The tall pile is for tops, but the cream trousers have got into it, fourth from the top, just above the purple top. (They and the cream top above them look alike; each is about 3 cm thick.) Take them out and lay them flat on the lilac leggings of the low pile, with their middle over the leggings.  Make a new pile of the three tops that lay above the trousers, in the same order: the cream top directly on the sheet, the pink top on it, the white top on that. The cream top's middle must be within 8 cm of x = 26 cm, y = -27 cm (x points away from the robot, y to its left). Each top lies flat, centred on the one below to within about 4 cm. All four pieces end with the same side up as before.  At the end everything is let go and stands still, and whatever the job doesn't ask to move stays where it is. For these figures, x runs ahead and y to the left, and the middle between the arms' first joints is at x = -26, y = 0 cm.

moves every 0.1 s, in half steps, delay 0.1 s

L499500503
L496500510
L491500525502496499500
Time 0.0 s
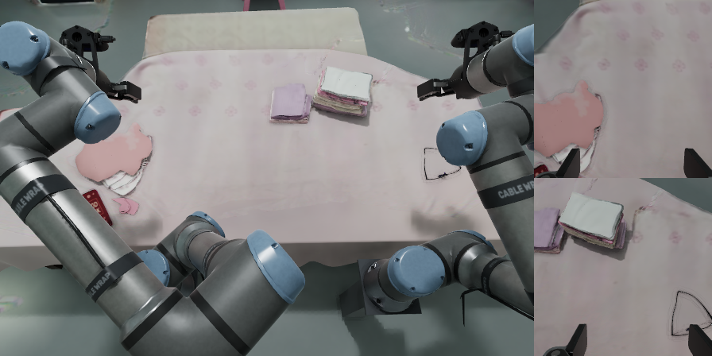C560 R608648394499588547600499504087 L413647390500588547600500501087

L487500542502494499500
L482498562504490500500
L481500584504486500500
L481502605506484500500
L486506627510482498500
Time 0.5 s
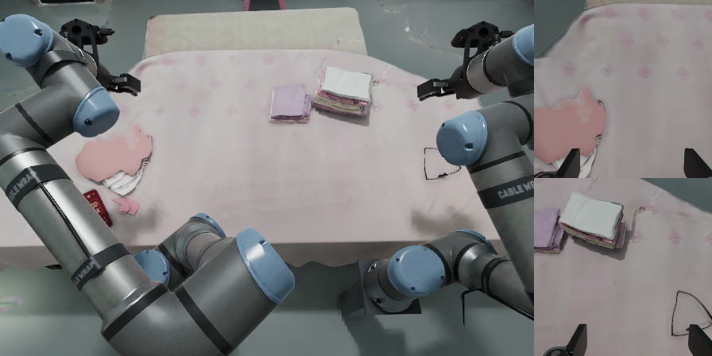C560 R608648394499588547600499504087 L411647396499588548600499504087

L494510648512480497500
L507516668516478496500
L523522685518476492500
L545530702522474491500
L569538714525472487500
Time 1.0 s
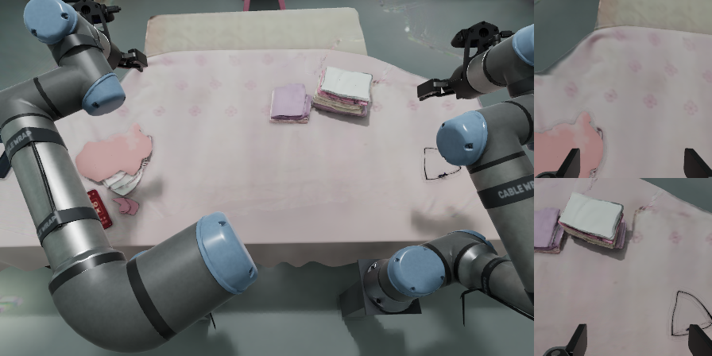C560 R608648394499588547600499504087 L410649420494584553599497516087

L597548724530470483500
L629558726532470478500
L608548672525478481500
L635556667528478478500
L661566663530478472500
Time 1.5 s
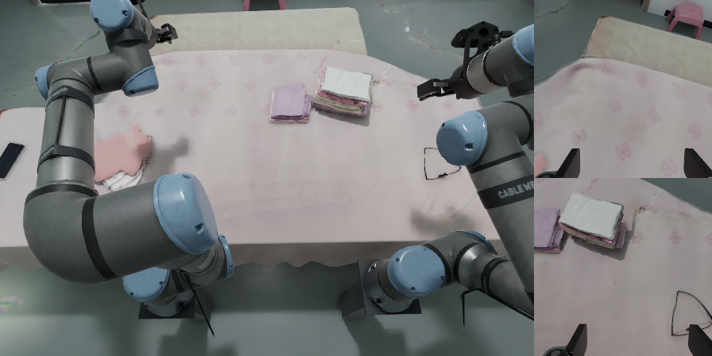C560 R608648394499588547600499504087 L424656451493577564595485528087

L699580666534478466500
L669566629527482471500
L695576620529482466500
L722586607531482461500
L680570579524486468500
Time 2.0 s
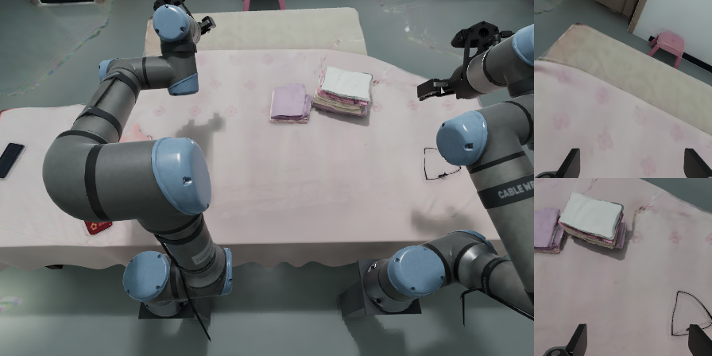C560 R608648394499588547600499504087 L446665472496568573589469534087

L711582570527486461500
L737594553528488454500
L691576537523490462500
L720590523525490455500
L737600503524492449500
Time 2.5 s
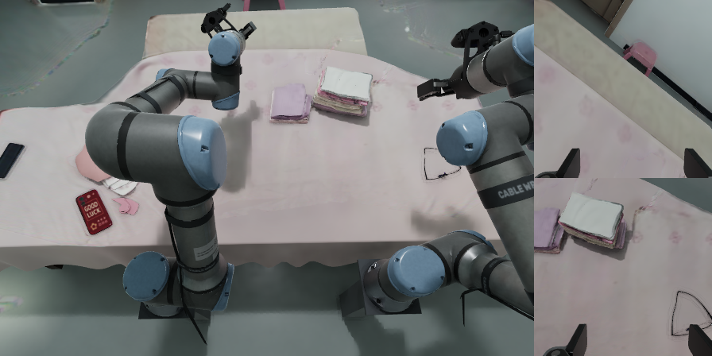C560 R608648394499588547600499504087 L481678484503556583576445534087

L691582496517494458500
L711594477519494451500
L723602457517494447500
L739612435518496440500
L690590442514498451500
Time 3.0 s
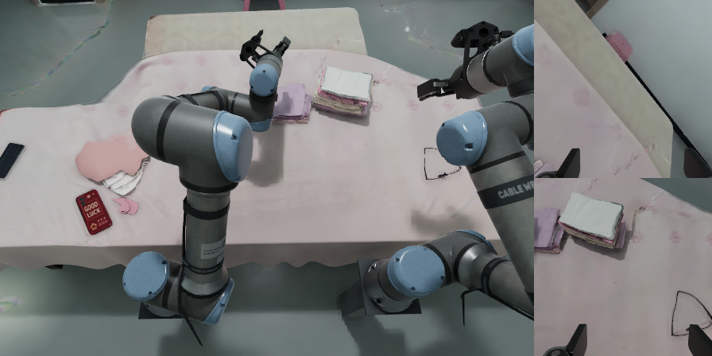C560 R608648394499588547600499504087 L513692483513545588559425530087

L688594426513498449500
L678594413511500448500
L680600397509500444500
L674600387509502444500
L657596383506502448500
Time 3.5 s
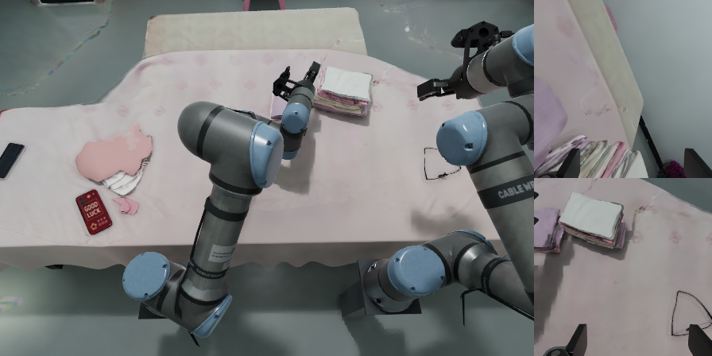C560 R608648394499588547600499504087 L539705473522535591538411525087

L635586387506504452500
L610574400504504457500
L585560417503504466500
L559542439501502476500
L538528460500502485500
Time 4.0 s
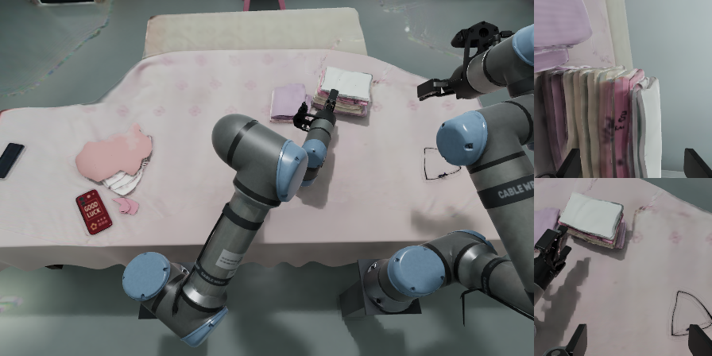C560 R608648394499588547600499504087 L562719455531524592513403521087

L521516478501500491500
L511510489
L507506495
L503504497
hold
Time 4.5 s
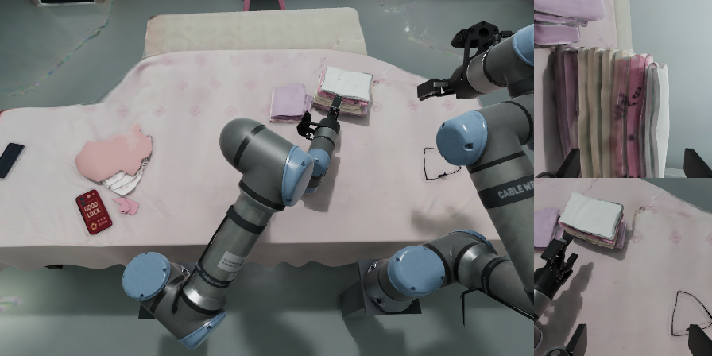C560 R608648394499588547600499504087 L565721452533522592508403521087

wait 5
R498498505
R494496516498502501500
R487492536494502500500
R478488561490504502500
R467486587486506504500
R458490617482510503500
R450498644478512505500
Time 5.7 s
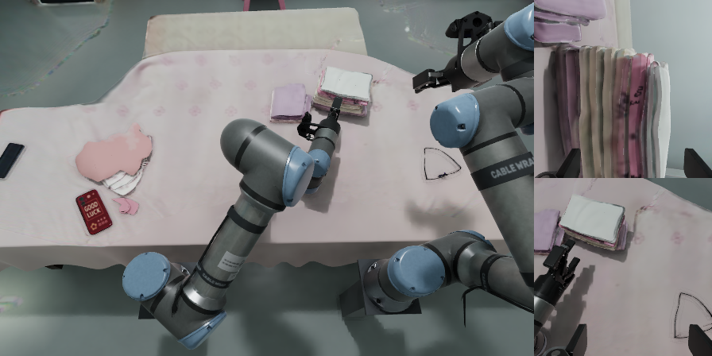C560 R605647401499590544600500503087 L565722451533522592507403521087

R443510671474514504500
R437528693472516505500
R433552714470518506500
R431578730468518507500
R447570680474514506500
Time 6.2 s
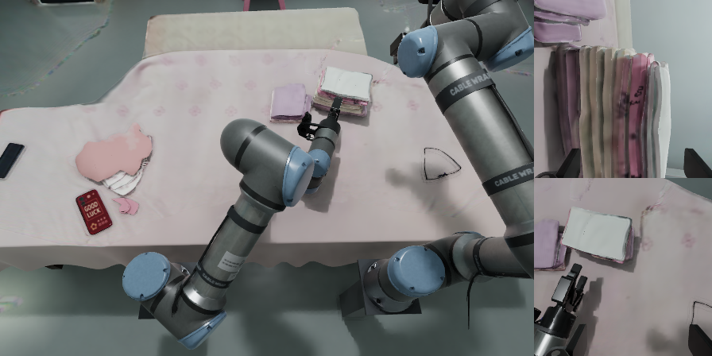C560 R597649426500595531600502495087 L565722451533522592508403521087

R449592686474516504500
R452618691472516505500
R452650706469518504500
R463628665476516504500
R465652666474516504500
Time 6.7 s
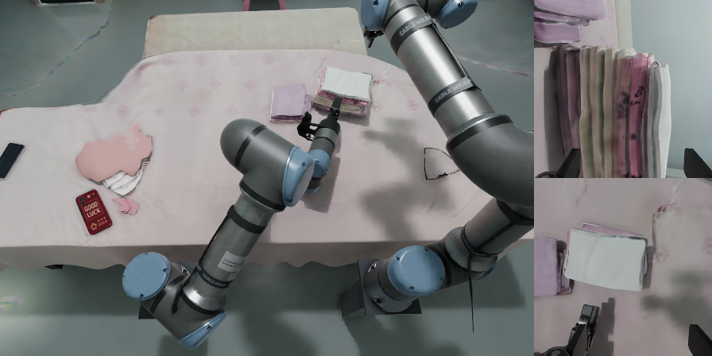C560 R588664456499599517599503486087 L565722451533522592508403521087

R468674663474518504500
R470702666472518505500
R478666628477514503500
R481680621477516503500
R485686610477516503500
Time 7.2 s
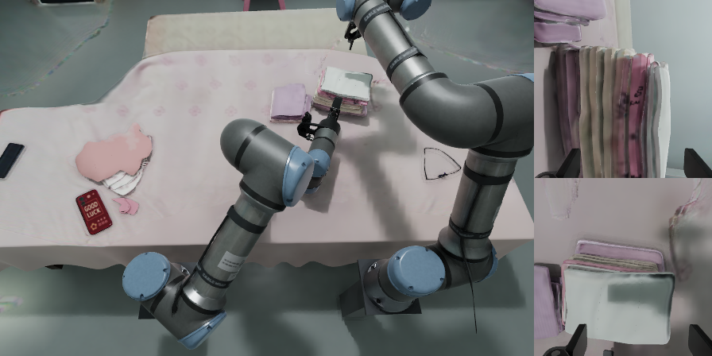C560 R584689480498600503597503478087 L565722451533522592508403521087

R487698605477516503500
R492700594479516502500
R494686578481514501500
R497656560484512502500
R498618542487508501500
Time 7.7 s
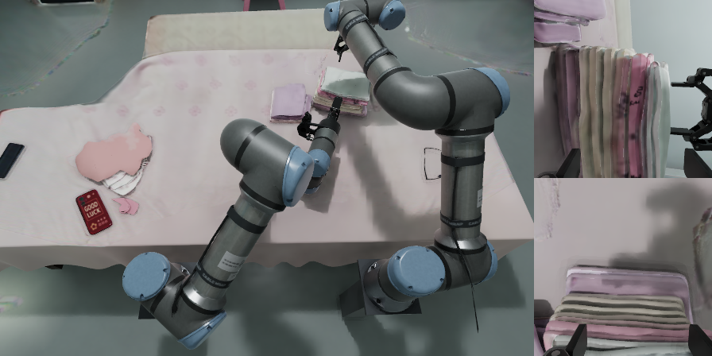C560 R582717495497600493595501470087 L565722451533522592507403521087

R500576526492506501500
R500544515
R500524506
R502512504
R501506502
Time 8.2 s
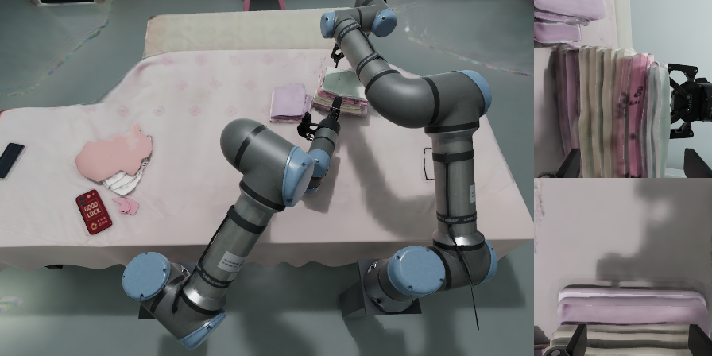C560 R582729499496599488594500467087 L565722451533522592507403521087

hold
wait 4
R498500494 L503502512
R496500491 L506504524
R495502487 L510508535
R494500485 L509512537
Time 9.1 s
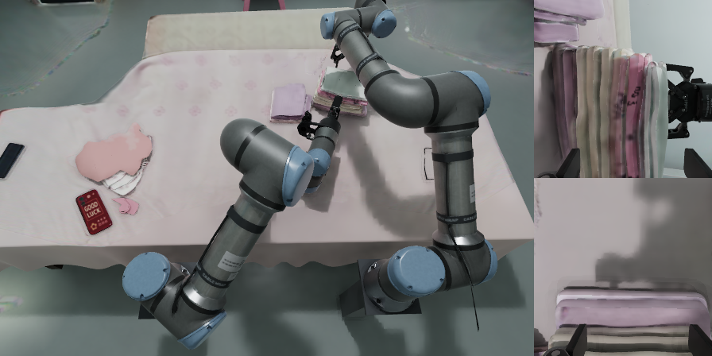C560 R582730499496599488594500466087 L566721452533522592507402521087

R492496486 L511514541
R493496483 L511514543
R493496483 L512514545
R493496483 L511514543
R491496484 L514512544
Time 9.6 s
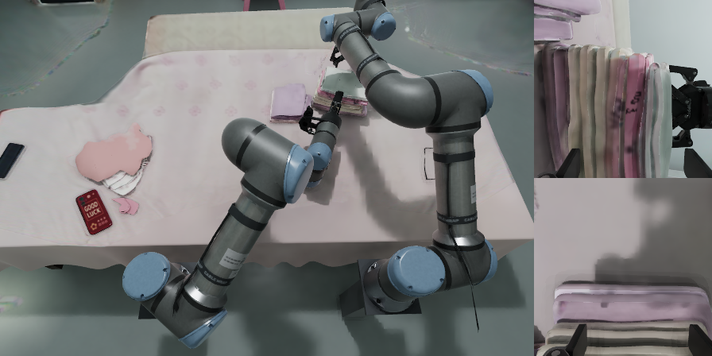C560 R581730497496599488594500466087 L567722458533522592507402521087

R491498484 L514510544
R491498484 L515510546
R492498486 L515510541
R493498483 L515512541
R492496480 L515516541
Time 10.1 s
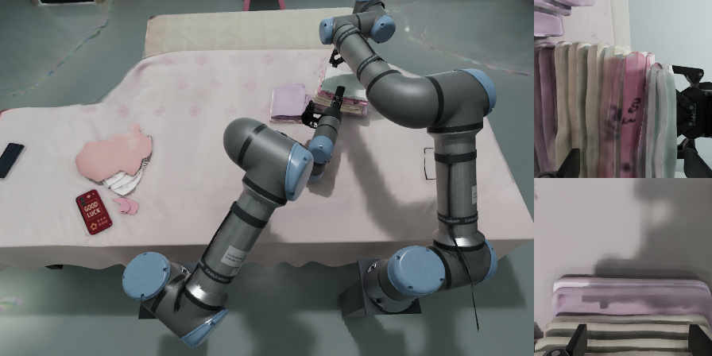C560 R580731494496599488594500466087 L569723465533522592507402521087

R492496482 L513516536
R490498476 L509514527
R487500469 L504512516
R488500470 L501510508
R485500465 L500510504
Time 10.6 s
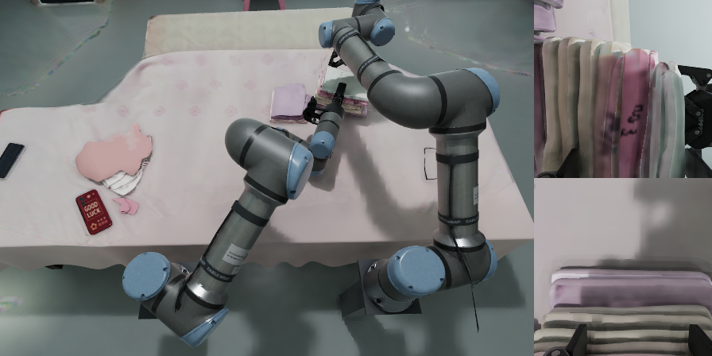C560 R579731491496599488594500466087 L571724470533522592507402521087

R484502461 L499506503
R485502465 L500506500
R485500465 L497500493
R486498467 L496494484
R487496469 L493488477
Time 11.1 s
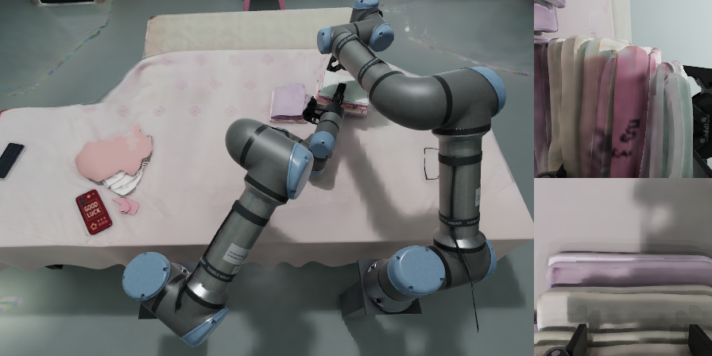C560 R577732486496599488594500466087 L571725470533522592507403521087

R486498467 L490482472
R488498470 L491478473
R490498476 L493476479
R495492493 L496476484502498499460
R502488510 L498476490502498499460
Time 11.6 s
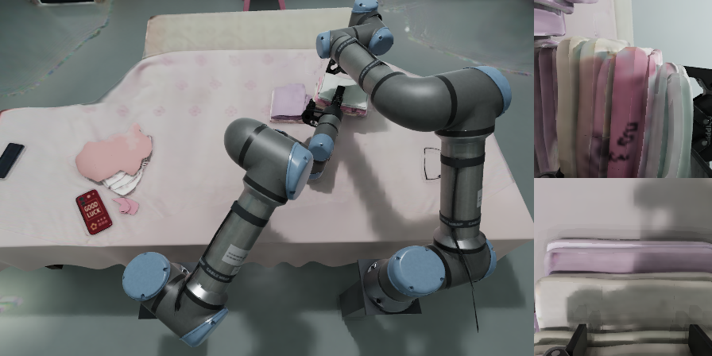C560 R576732482496599488594500466088 L570725467533523592508403522088

R503488512 L500478494502498499460
R506484524 L500480496
R509486527 L503482497499500498460
R508488525 L501486497499500498460
R510486528 L501486497499500498460
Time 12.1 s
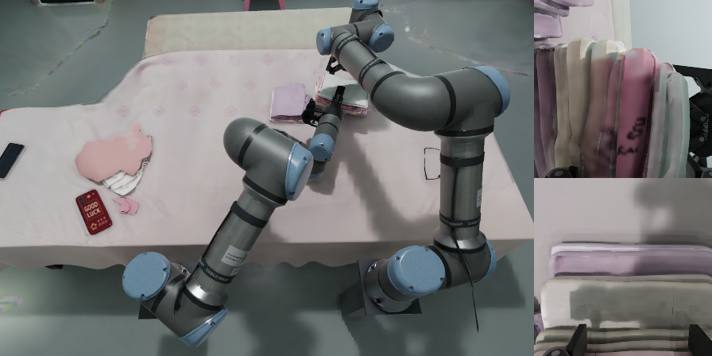C560 R576730484496599488594500466088 L569723466532523592508403522075

R511484532 L501486497500500500460
R510488524 L501488497
R514480518504498498500 L500482494
R520476511506498498500 L499476487
R525470507509498496500 L496470484502500499460
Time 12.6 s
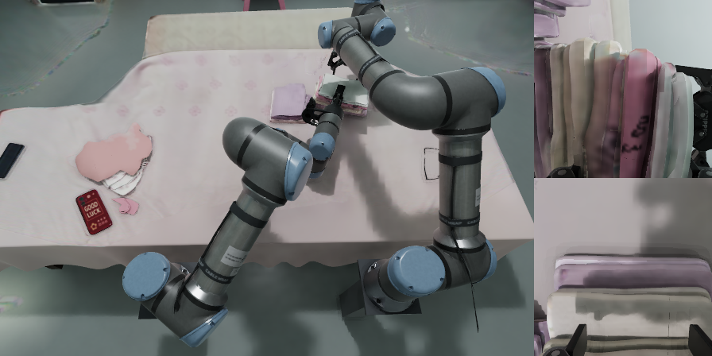C560 R578728488496599488594500467088 L569722466532523592508403522072

R528462506511500495500 L495464483502500499460
R525464503509500496500 L496468484502500499460
R527464502509500496500 L494468481
R527462502510500498500 L493470477
R529460501512500497500 L491472473
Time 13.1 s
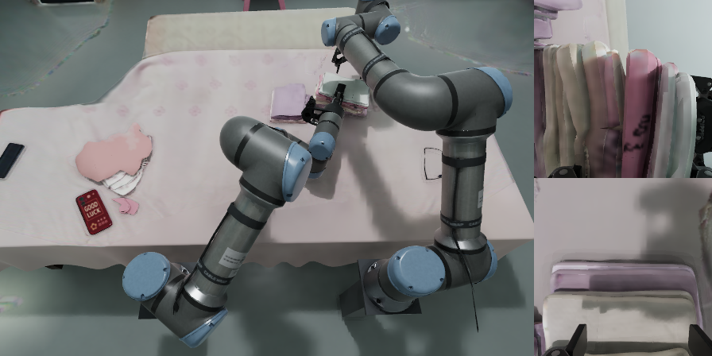C560 R582724489498600493594500467088 L569718464532523592508403522071

R531458502512500497500 L490472472
R527464502511500495500 L492476475
R526464500511500495500 L492476475
R524466501509500496500 L492478475
R524466501509500496500 L492478475
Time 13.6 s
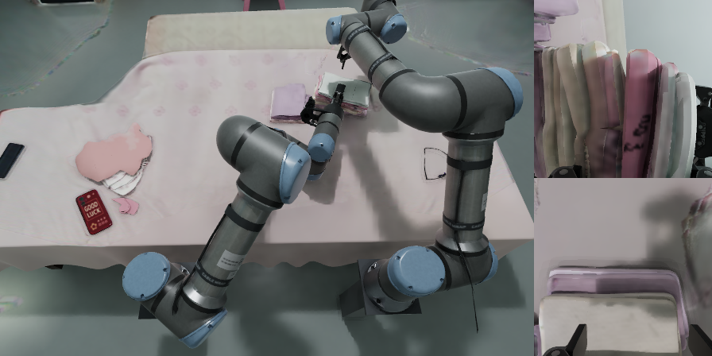C560 R585719490499600498594500467088 L567715460532523592508403522071

R522468502509500496500 L492480475
R522470500509498496500 L493482477
R520472500508498499500 L493482479
R517476499508498499500 L495484483
R515476500506500500500 L495486483
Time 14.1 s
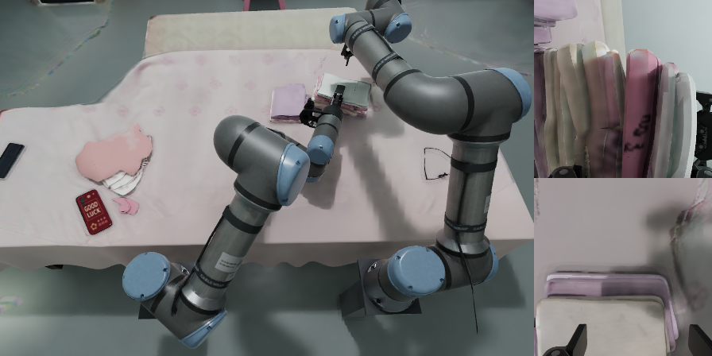C560 R589715490501600502594500467088 L566712457532523592508403522071

R515478500 L496486484
R513480501506500498500 L496488484
R513480499 L496488486
R511482500 L497488488
R511482500506500498500 L497490488
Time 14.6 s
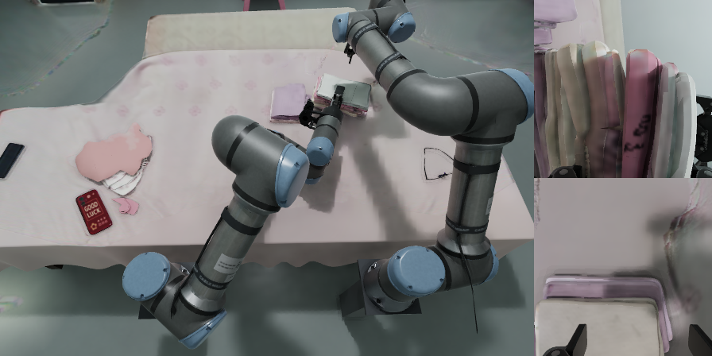C560 R591712490502600505594500467088 L565711454532523592508403522071

R509484501 L496490491
R509486501 L496490491
R508486499 L496490491
R508488499 L497492493
R506488500 L499492492
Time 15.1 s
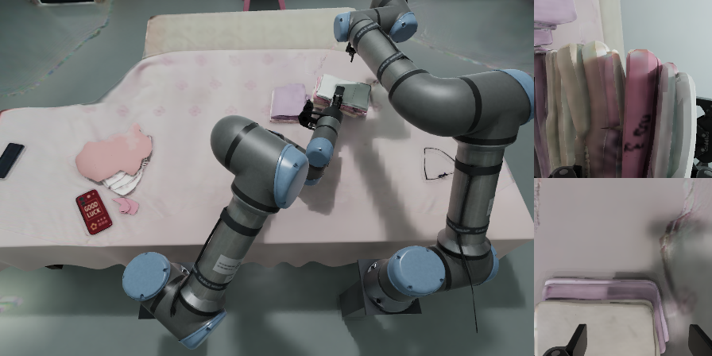C560 R592711490502600507594500467088 L565710453532523592508403522071

R506488500504500498500 L499492492
R506488500 L500492494
R506488500 L498492494
R506488500 L498492494
R506488500 L498492494
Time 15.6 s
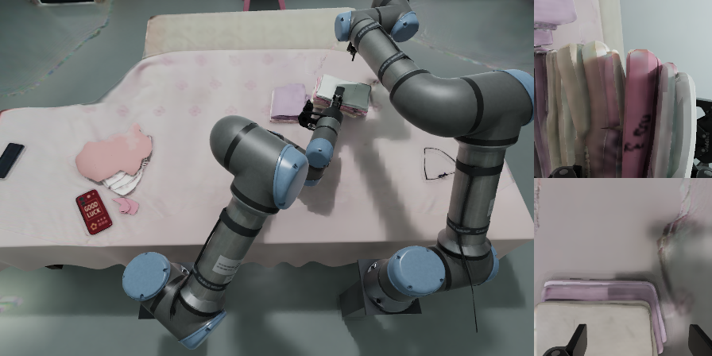C560 R593710490503600508594500467088 L565709452532523592508403522071

R506488500504500498500 L497492493
R506488500 L499492492
R506488500 L499492492
R504490498 L500494494
R504492498 L498494496
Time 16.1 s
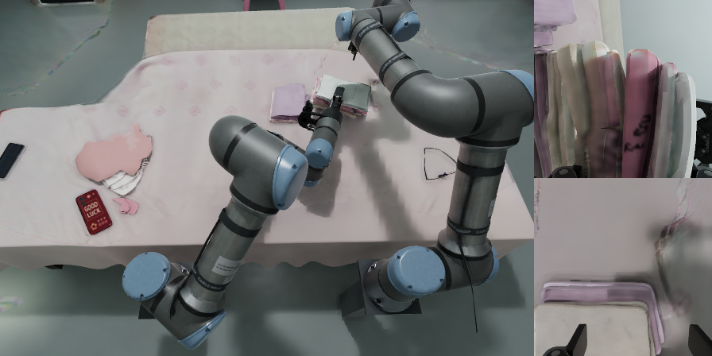C560 R594709490503600509594500466087 L564709451532523592508403522071

R502494499 L499494498
R502494499 L499494498
R502496499 L500496500
hold
hold
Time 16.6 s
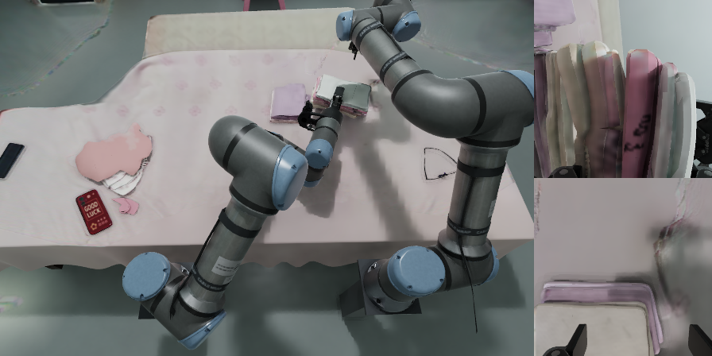C560 R594708490504600509594500466087 L564708451532523592508403521071

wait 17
L534530468492500501490
L604594392476500506490
L664654311463500511490
L648638326467500509490
L610606363475500508490
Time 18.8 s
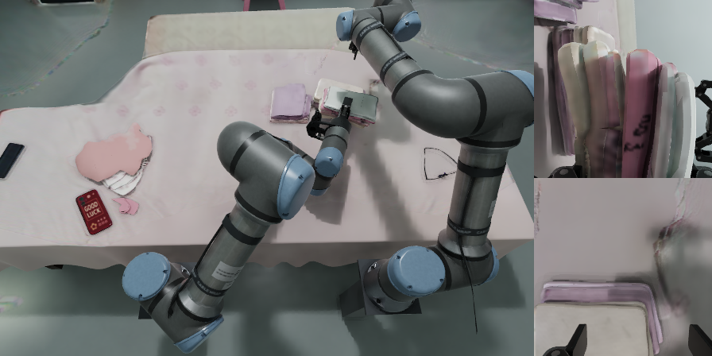C560 R594708490504599509594500467087 L571714444532528591509404527071

L587588377482500510490
L554556417490500506490
L536538442493500505490
L520520466
L510510483
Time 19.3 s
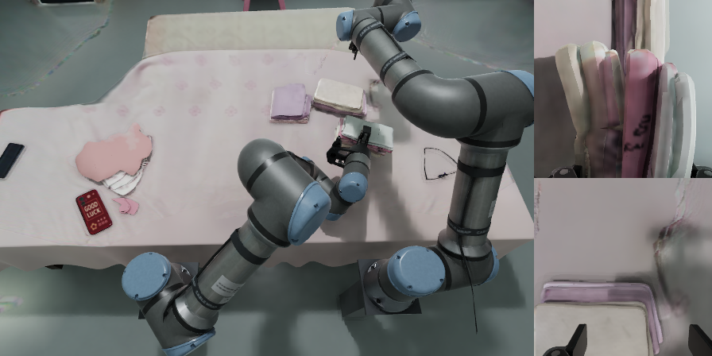C560 R594708490504599509594500467087 L587730424530540586513408538071

L506504493
L503500497
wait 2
L500510500
L501522502
L501534502
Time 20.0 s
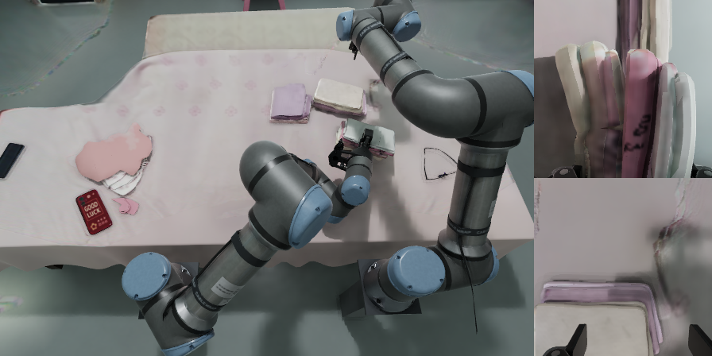C560 R594708490504599509594500467087 L588731422530541586514409539071

L499542503
L498540501
L498534501
L498528501
L498522501
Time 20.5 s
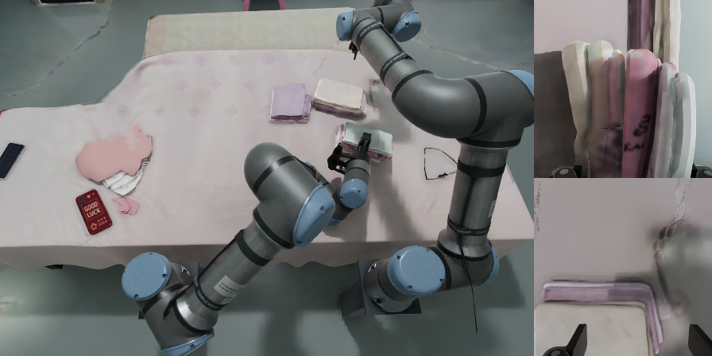C560 R594708490504599509594500467087 L588736422530541586514409539071

L498520501
L498516501500500500517
L497514499498500501517
L498510496498500501517
L498510496498500501517
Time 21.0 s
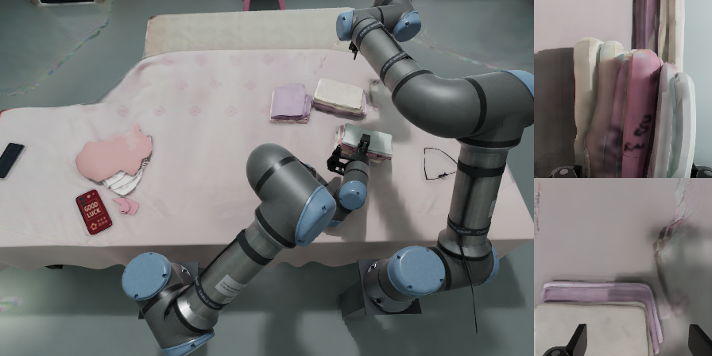C560 R594708490504599509594500467087 L588738422530540586513408538071

L498508496498500501515
L498504496
L494504485
L489502474
L485502465
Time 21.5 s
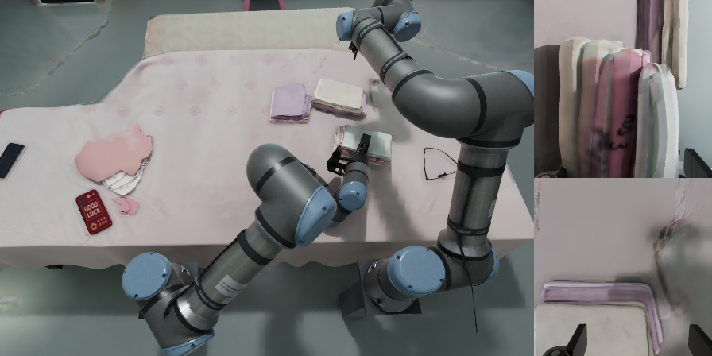C560 R594708490504599509594500467087 L588740421530541586513409539087

L485496463
L485494459
L485494459
L484494457
L485494459
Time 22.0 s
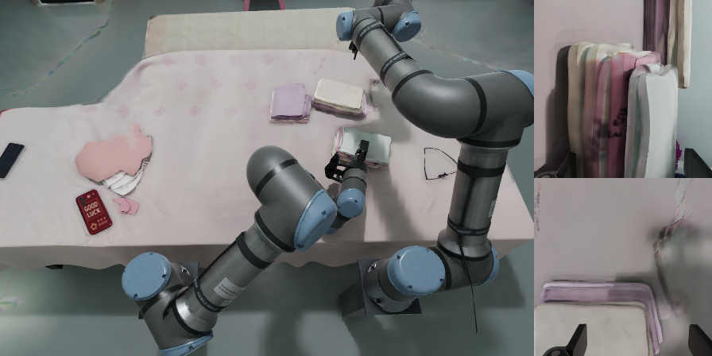C560 R594708490504599509594500467087 L586740415530541586514409539087

L486484460
L487474464
L489466468
L489466474
L492460482502500499487
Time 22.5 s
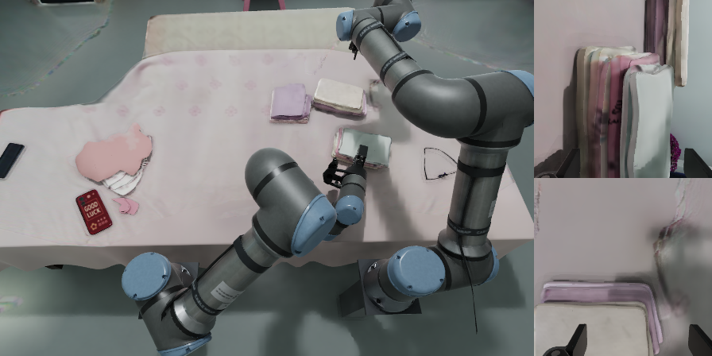C560 R594708490504599509594500467087 L584738409530541586513409539087

L495458487502500499487
L496452491500500500487
L498454494
L498452496500500500486
L498452496500500500489
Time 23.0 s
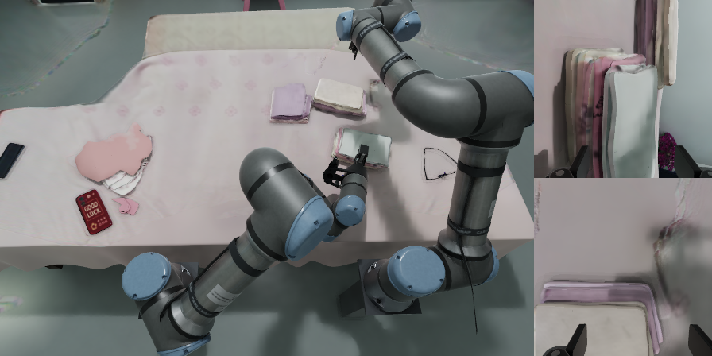C560 R594708490504599509594500467087 L583733407530541586513409539074

L498450496500500500489
L499454498500500500489
L499452498500500500487
L497452499502500499489
L497448499502500499489
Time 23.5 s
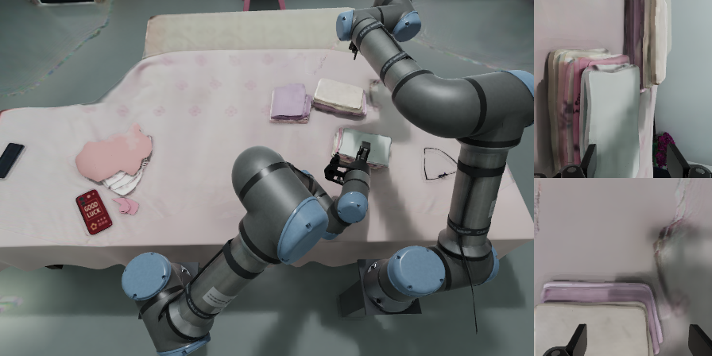C560 R594708490504599509594500467087 L583726407530541586514409539063

L497452499502500499489
L499464498
L500476500
L500484500
L500490500
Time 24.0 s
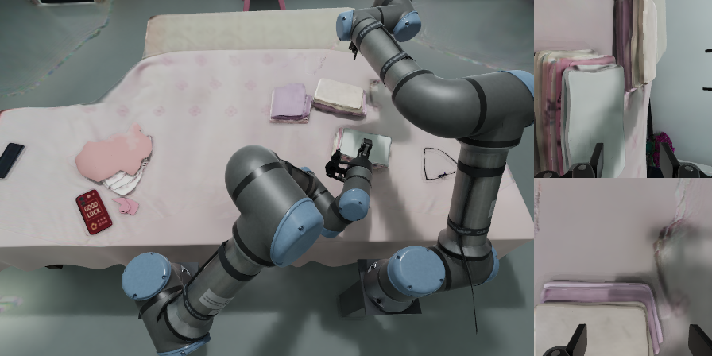C560 R594708490504599509594500467087 L583721407530541586513409538051

L498492501
L498494501
L498496501
hold
hold
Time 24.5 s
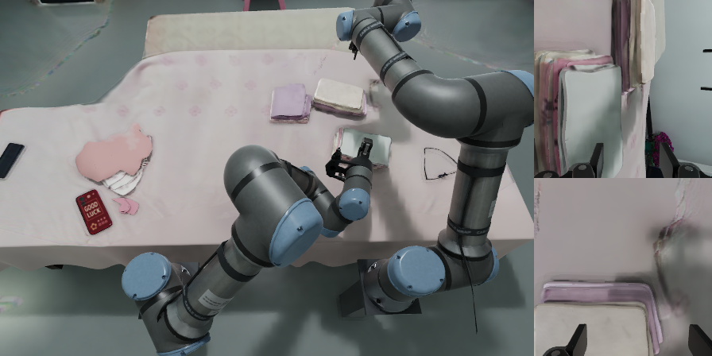C560 R594708490504599509594500467087 L583720407530541586513409538051

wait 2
L499504535496500502500
L491510619488500507500
L471518727477500512500
L471516711479500511500
L439520775472500512500
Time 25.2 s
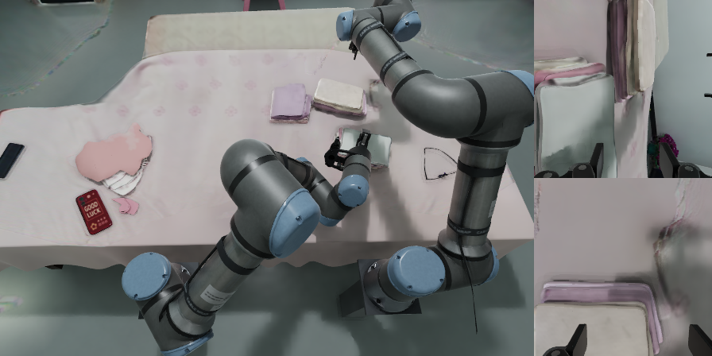C560 R594708490504599509594500467087 L582720419529545585515410542051

L446516709477500507500
L419514733474498506500
L417510701478498505500
L433508651484498502500
L455508599490500502500
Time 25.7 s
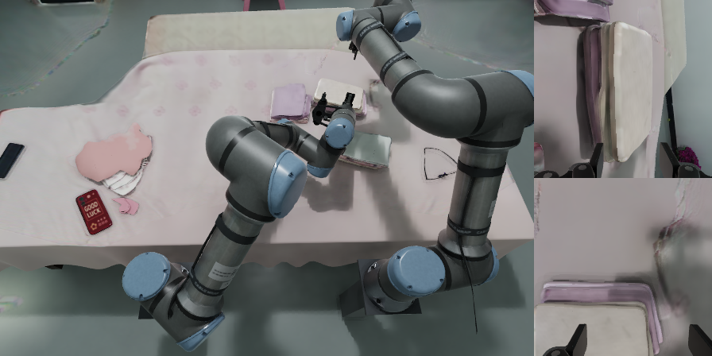C560 R594708490504599509594500467087 L572721453527556579519417553051

L475506554494500500500
L487508527
L494508511
L498508505
L501506502
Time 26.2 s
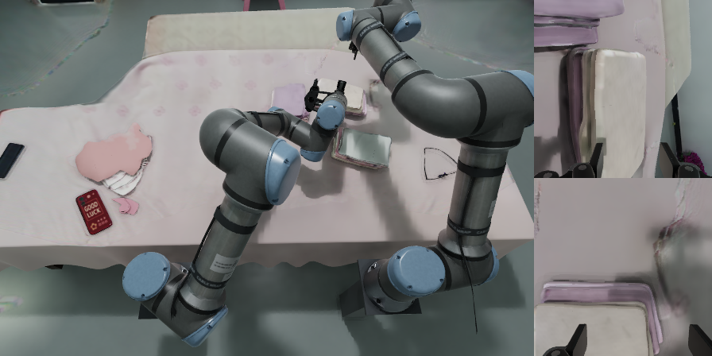C560 R594708490504599509594500467087 L568722463526558577519419555052

L502504499
hold
hold
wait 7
L499512503
L500522504
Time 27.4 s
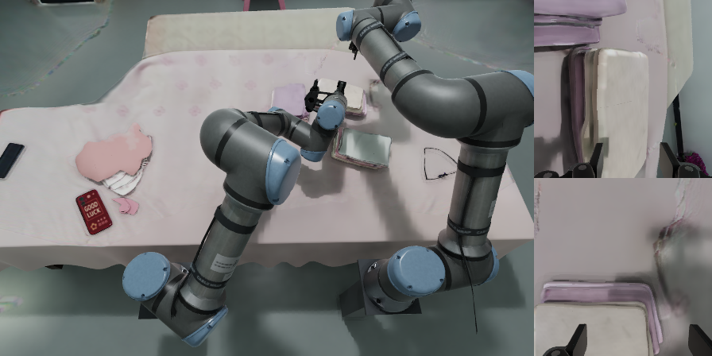C560 R594708490504599509594500467087 L568722463526559576519419556052

L500534506
L500534506
L501538508
L502540510
L502544510
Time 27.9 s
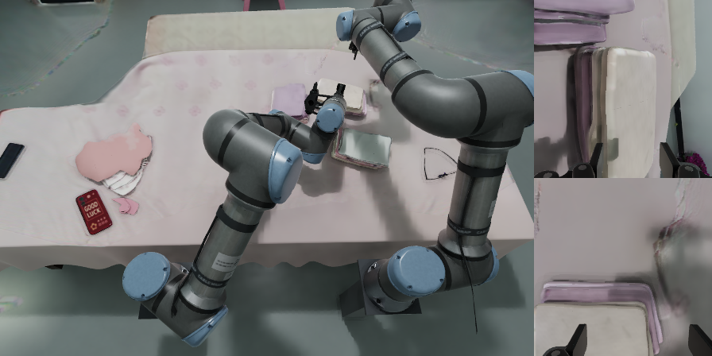C560 R594708490504599509594500467087 L568726463526559577519419556052

L502536510
L503538512
L504538514
L504536514
L505534517
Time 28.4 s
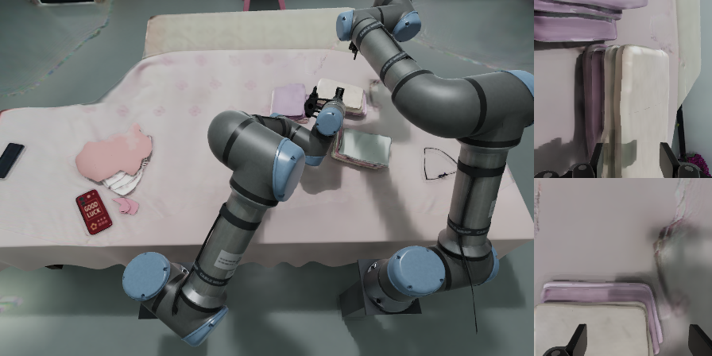C560 R594708490504599509594500467087 L569731464526559577519419556052

L507530521
L507522521
L505516517
L504510514500502500460
L501508508500502500460
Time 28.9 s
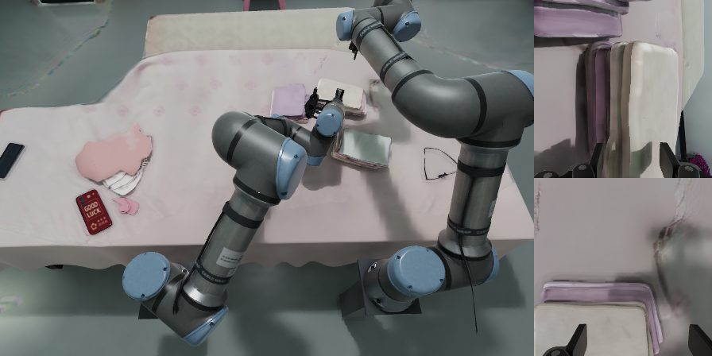C560 R594708490504599509594500467087 L570736467526559577519419556052

L500506506500502500460
L500504504
L499502503500500500461
L499504503498500501471
L498504501498500501471
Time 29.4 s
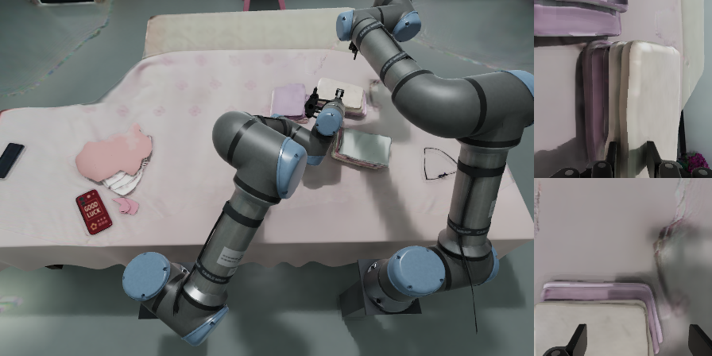C560 R594708490504599509594500467087 L570736468527558577519419555029

L498502501498500501471
hold
hold
hold
hold
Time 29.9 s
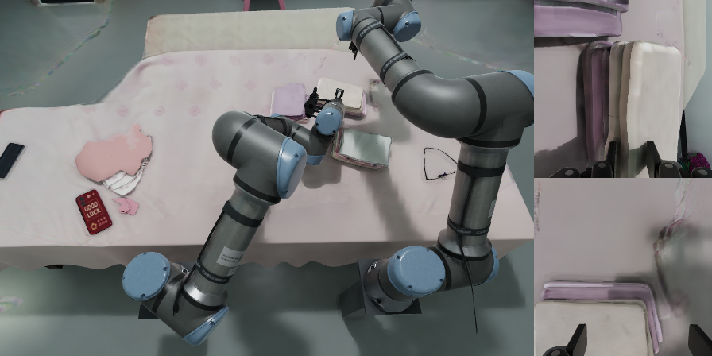C560 R594708490504599509594500467087 L570736468527559576519419556029

L499488498
L499476498
L499464498
L500460500
L500452500
L500448500
L500444500
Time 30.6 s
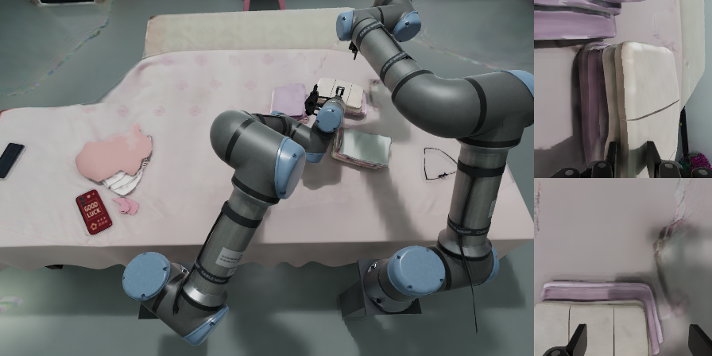C560 R594708490504599509594500467087 L570733468527560576520420556029

L500450500
L500448500
L500446500
L502444499
L502448499
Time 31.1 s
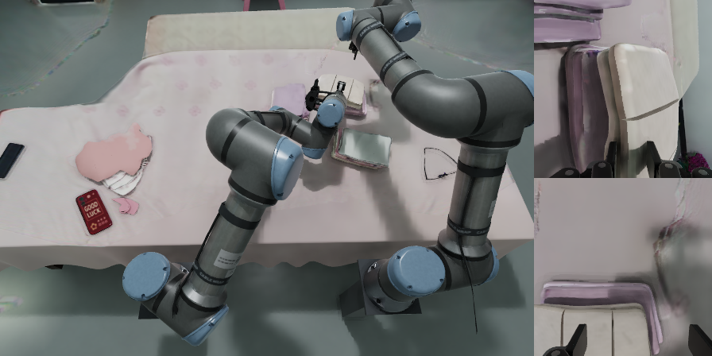C560 R594708490504599509594500467087 L570727468527560576520420556029

L502446499
L502444499
L502442499
L502448499
L502458499
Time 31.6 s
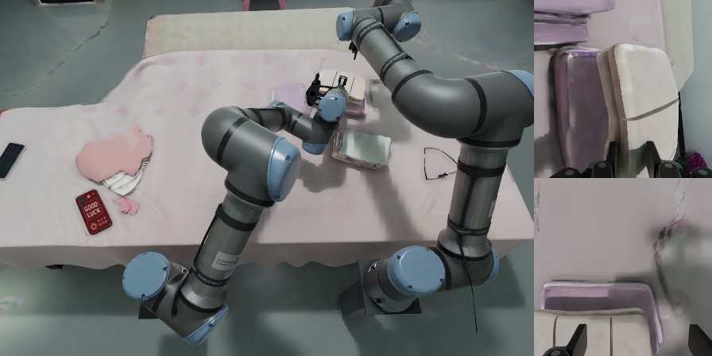C560 R594708490504599509594500467087 L570721468527560576520420557029

L502468499
L502476499
L502482499
L502486499
L502490499
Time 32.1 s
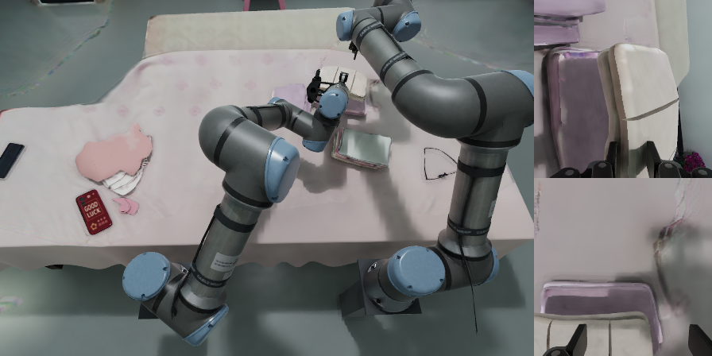C560 R594708490504599509594500467087 L570717468527560576520420556029

L502496499
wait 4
L498504501
L498504501
L498504501
L498504501
L500504500
L491508504499502503490
L470514512497508503490
L438524524494518507490
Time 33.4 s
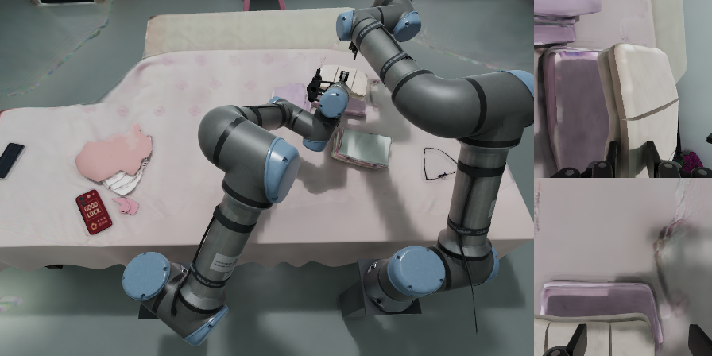C560 R594708490504599509594500467087 L570716468527559576519419556028

L401532533490528508490
L366532536490538508490
L336530533490546506490
L315526525493552503490
L306516512497554499490
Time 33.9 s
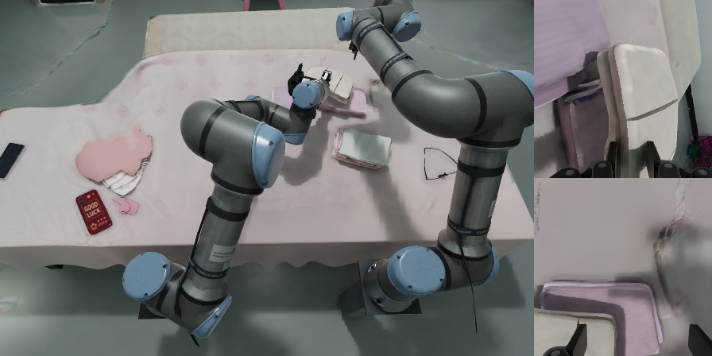C560 R594708490504599509594500467087 L554722473535564568531423556028

L306504496502554495490
L317492481507550491490
L335482473509546490490
L364476470511538489490
L399476475509528490490
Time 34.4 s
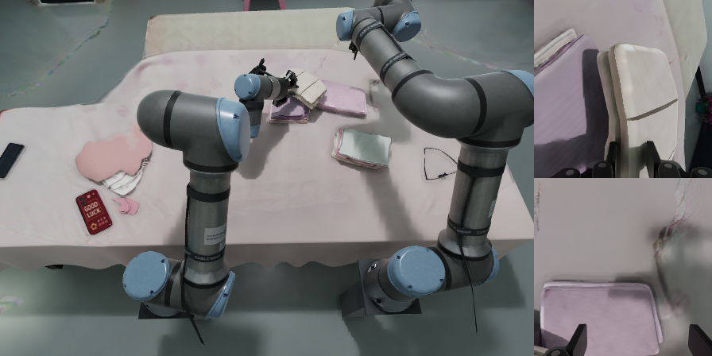C560 R594708490504599509594500467087 L526724473554563556544423546028

L436480481508518492490
L462486488505510496490
L482490492503504497490
L492492497
L497492499
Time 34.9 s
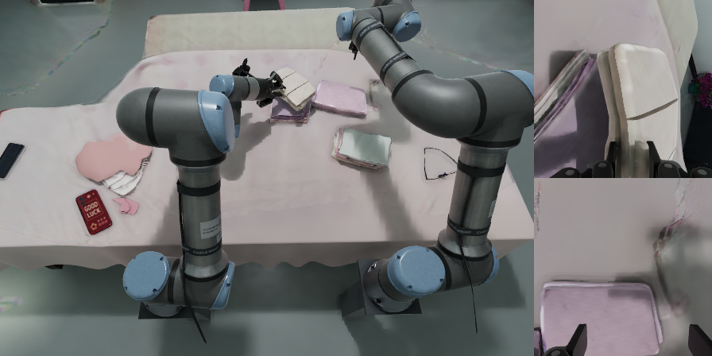C560 R594708490504599509594500467087 L516722470561560552545420539028

L498492501
L500494500
L500494500
hold
hold
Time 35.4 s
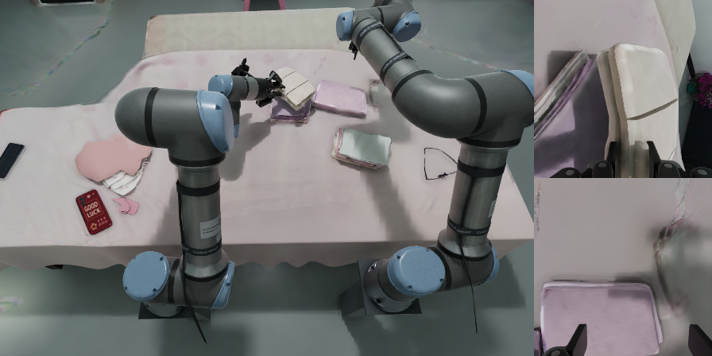C560 R594708490504599509594500467087 L516721470561559553544419539028

hold
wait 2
L500514500
L500526500
L500534500
L500546500
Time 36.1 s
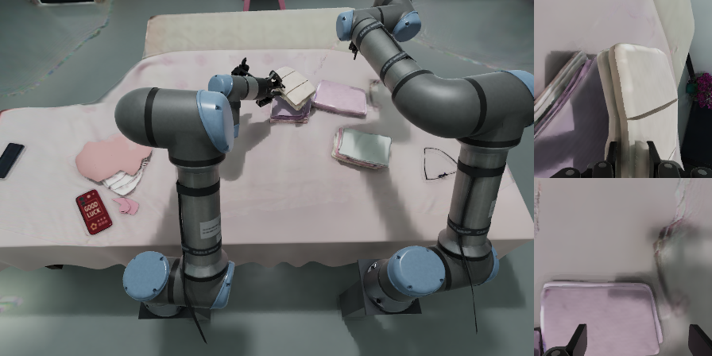C560 R594708490504599509594500467087 L516722470561559553544419539028

L500550500
L500548500
L500542500
L499536498
L499530498
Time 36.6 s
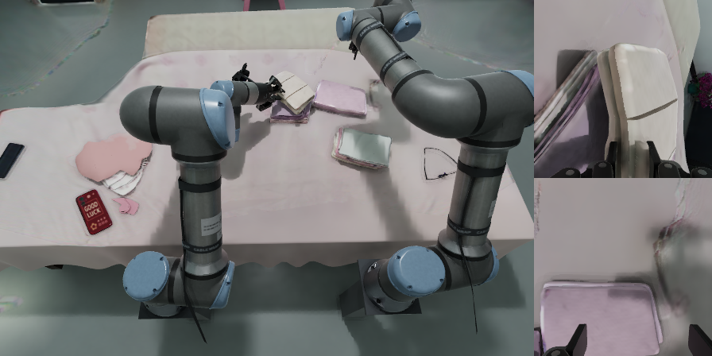C560 R594708490504599509594500467087 L516728470561559553544419539028

L499526498
L499520498500500500514
L499516498500500500510
L499512498500500500510
L497508497500500500510
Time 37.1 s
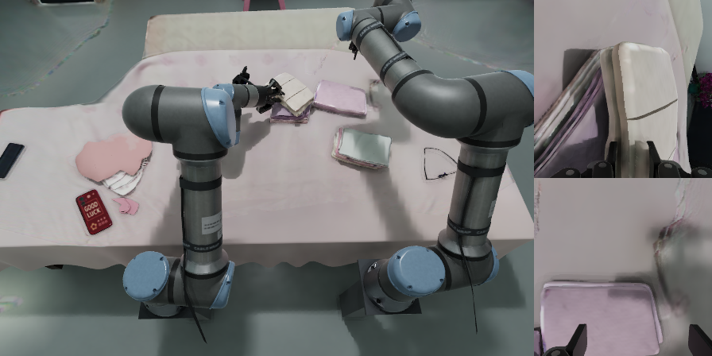C560 R594708490504599509594500467087 L515730470561559553544419539029

L497508497500500500507
L497506497
L490498491
L483490485
L476484480
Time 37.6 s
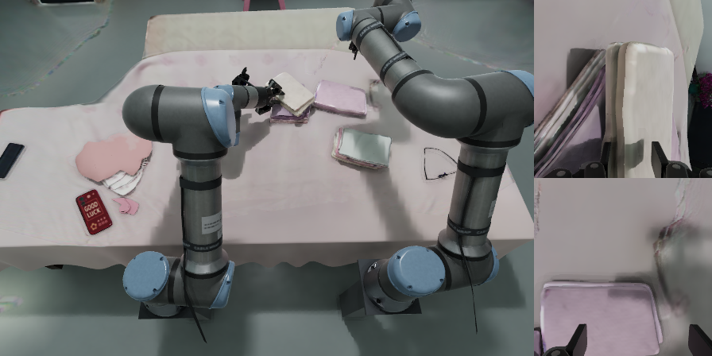C560 R594708490504599509594500467087 L515731469561559553544419539038

L474476478
L474472478500502500527
L476466480500502500527
L477462481500502500527
L480462482500500500527
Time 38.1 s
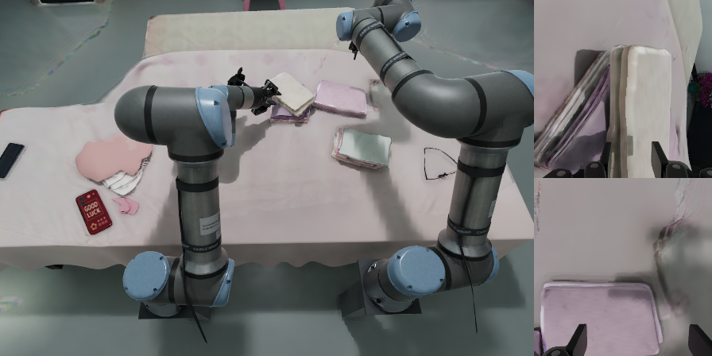C560 R594708490504599509594500467087 L511728466562559553544419539044

L480460484500500500537
L480458484500500500523
L480458484500500500522
L482458484500500500522
L486468488500500500510
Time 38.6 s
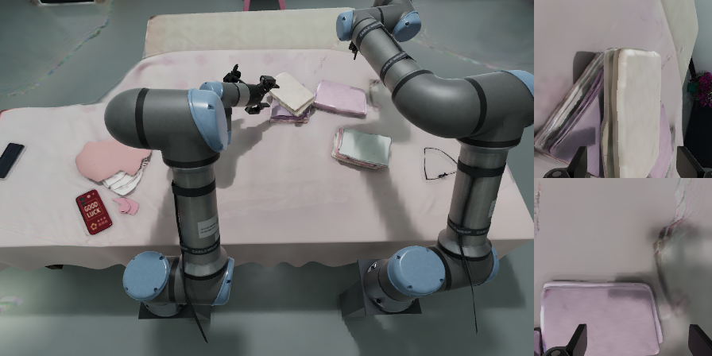C560 R594708490504599509594500467087 L508722464562559552544419539082

L492478492
L494488496
L497494497
L497496499
hold
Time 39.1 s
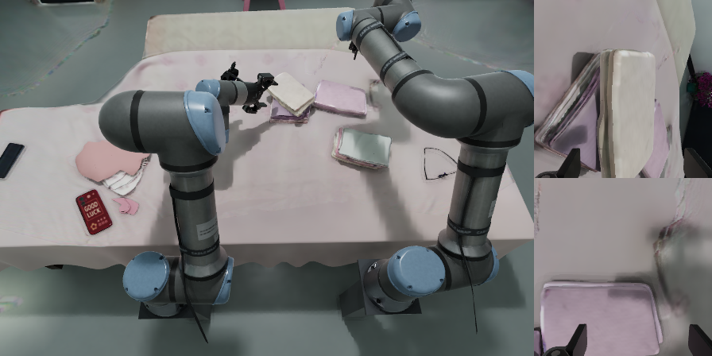C560 R594708490504599509594500467087 L507719463562559552544419539087

hold
hold
hold
hold
hold
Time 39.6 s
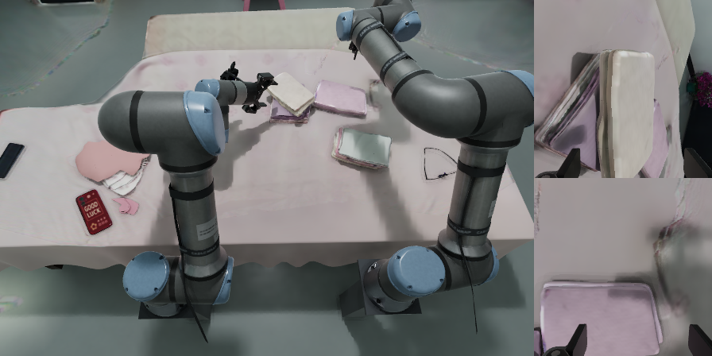C560 R594708490504599509594500467087 L507719463562559552544419539087

hold
hold
hold
hold
hold
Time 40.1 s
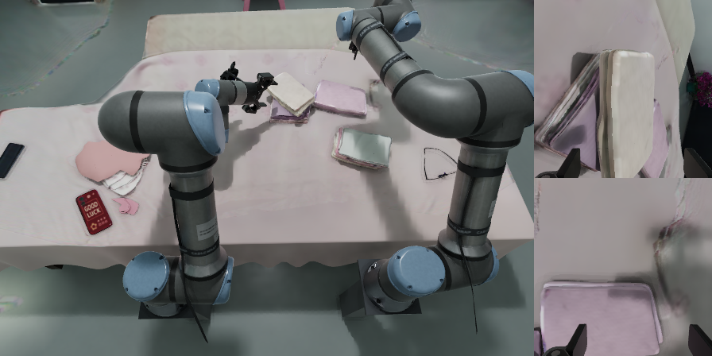C560 R594708490504599509594500467087 L507719463562559552544419539087

done
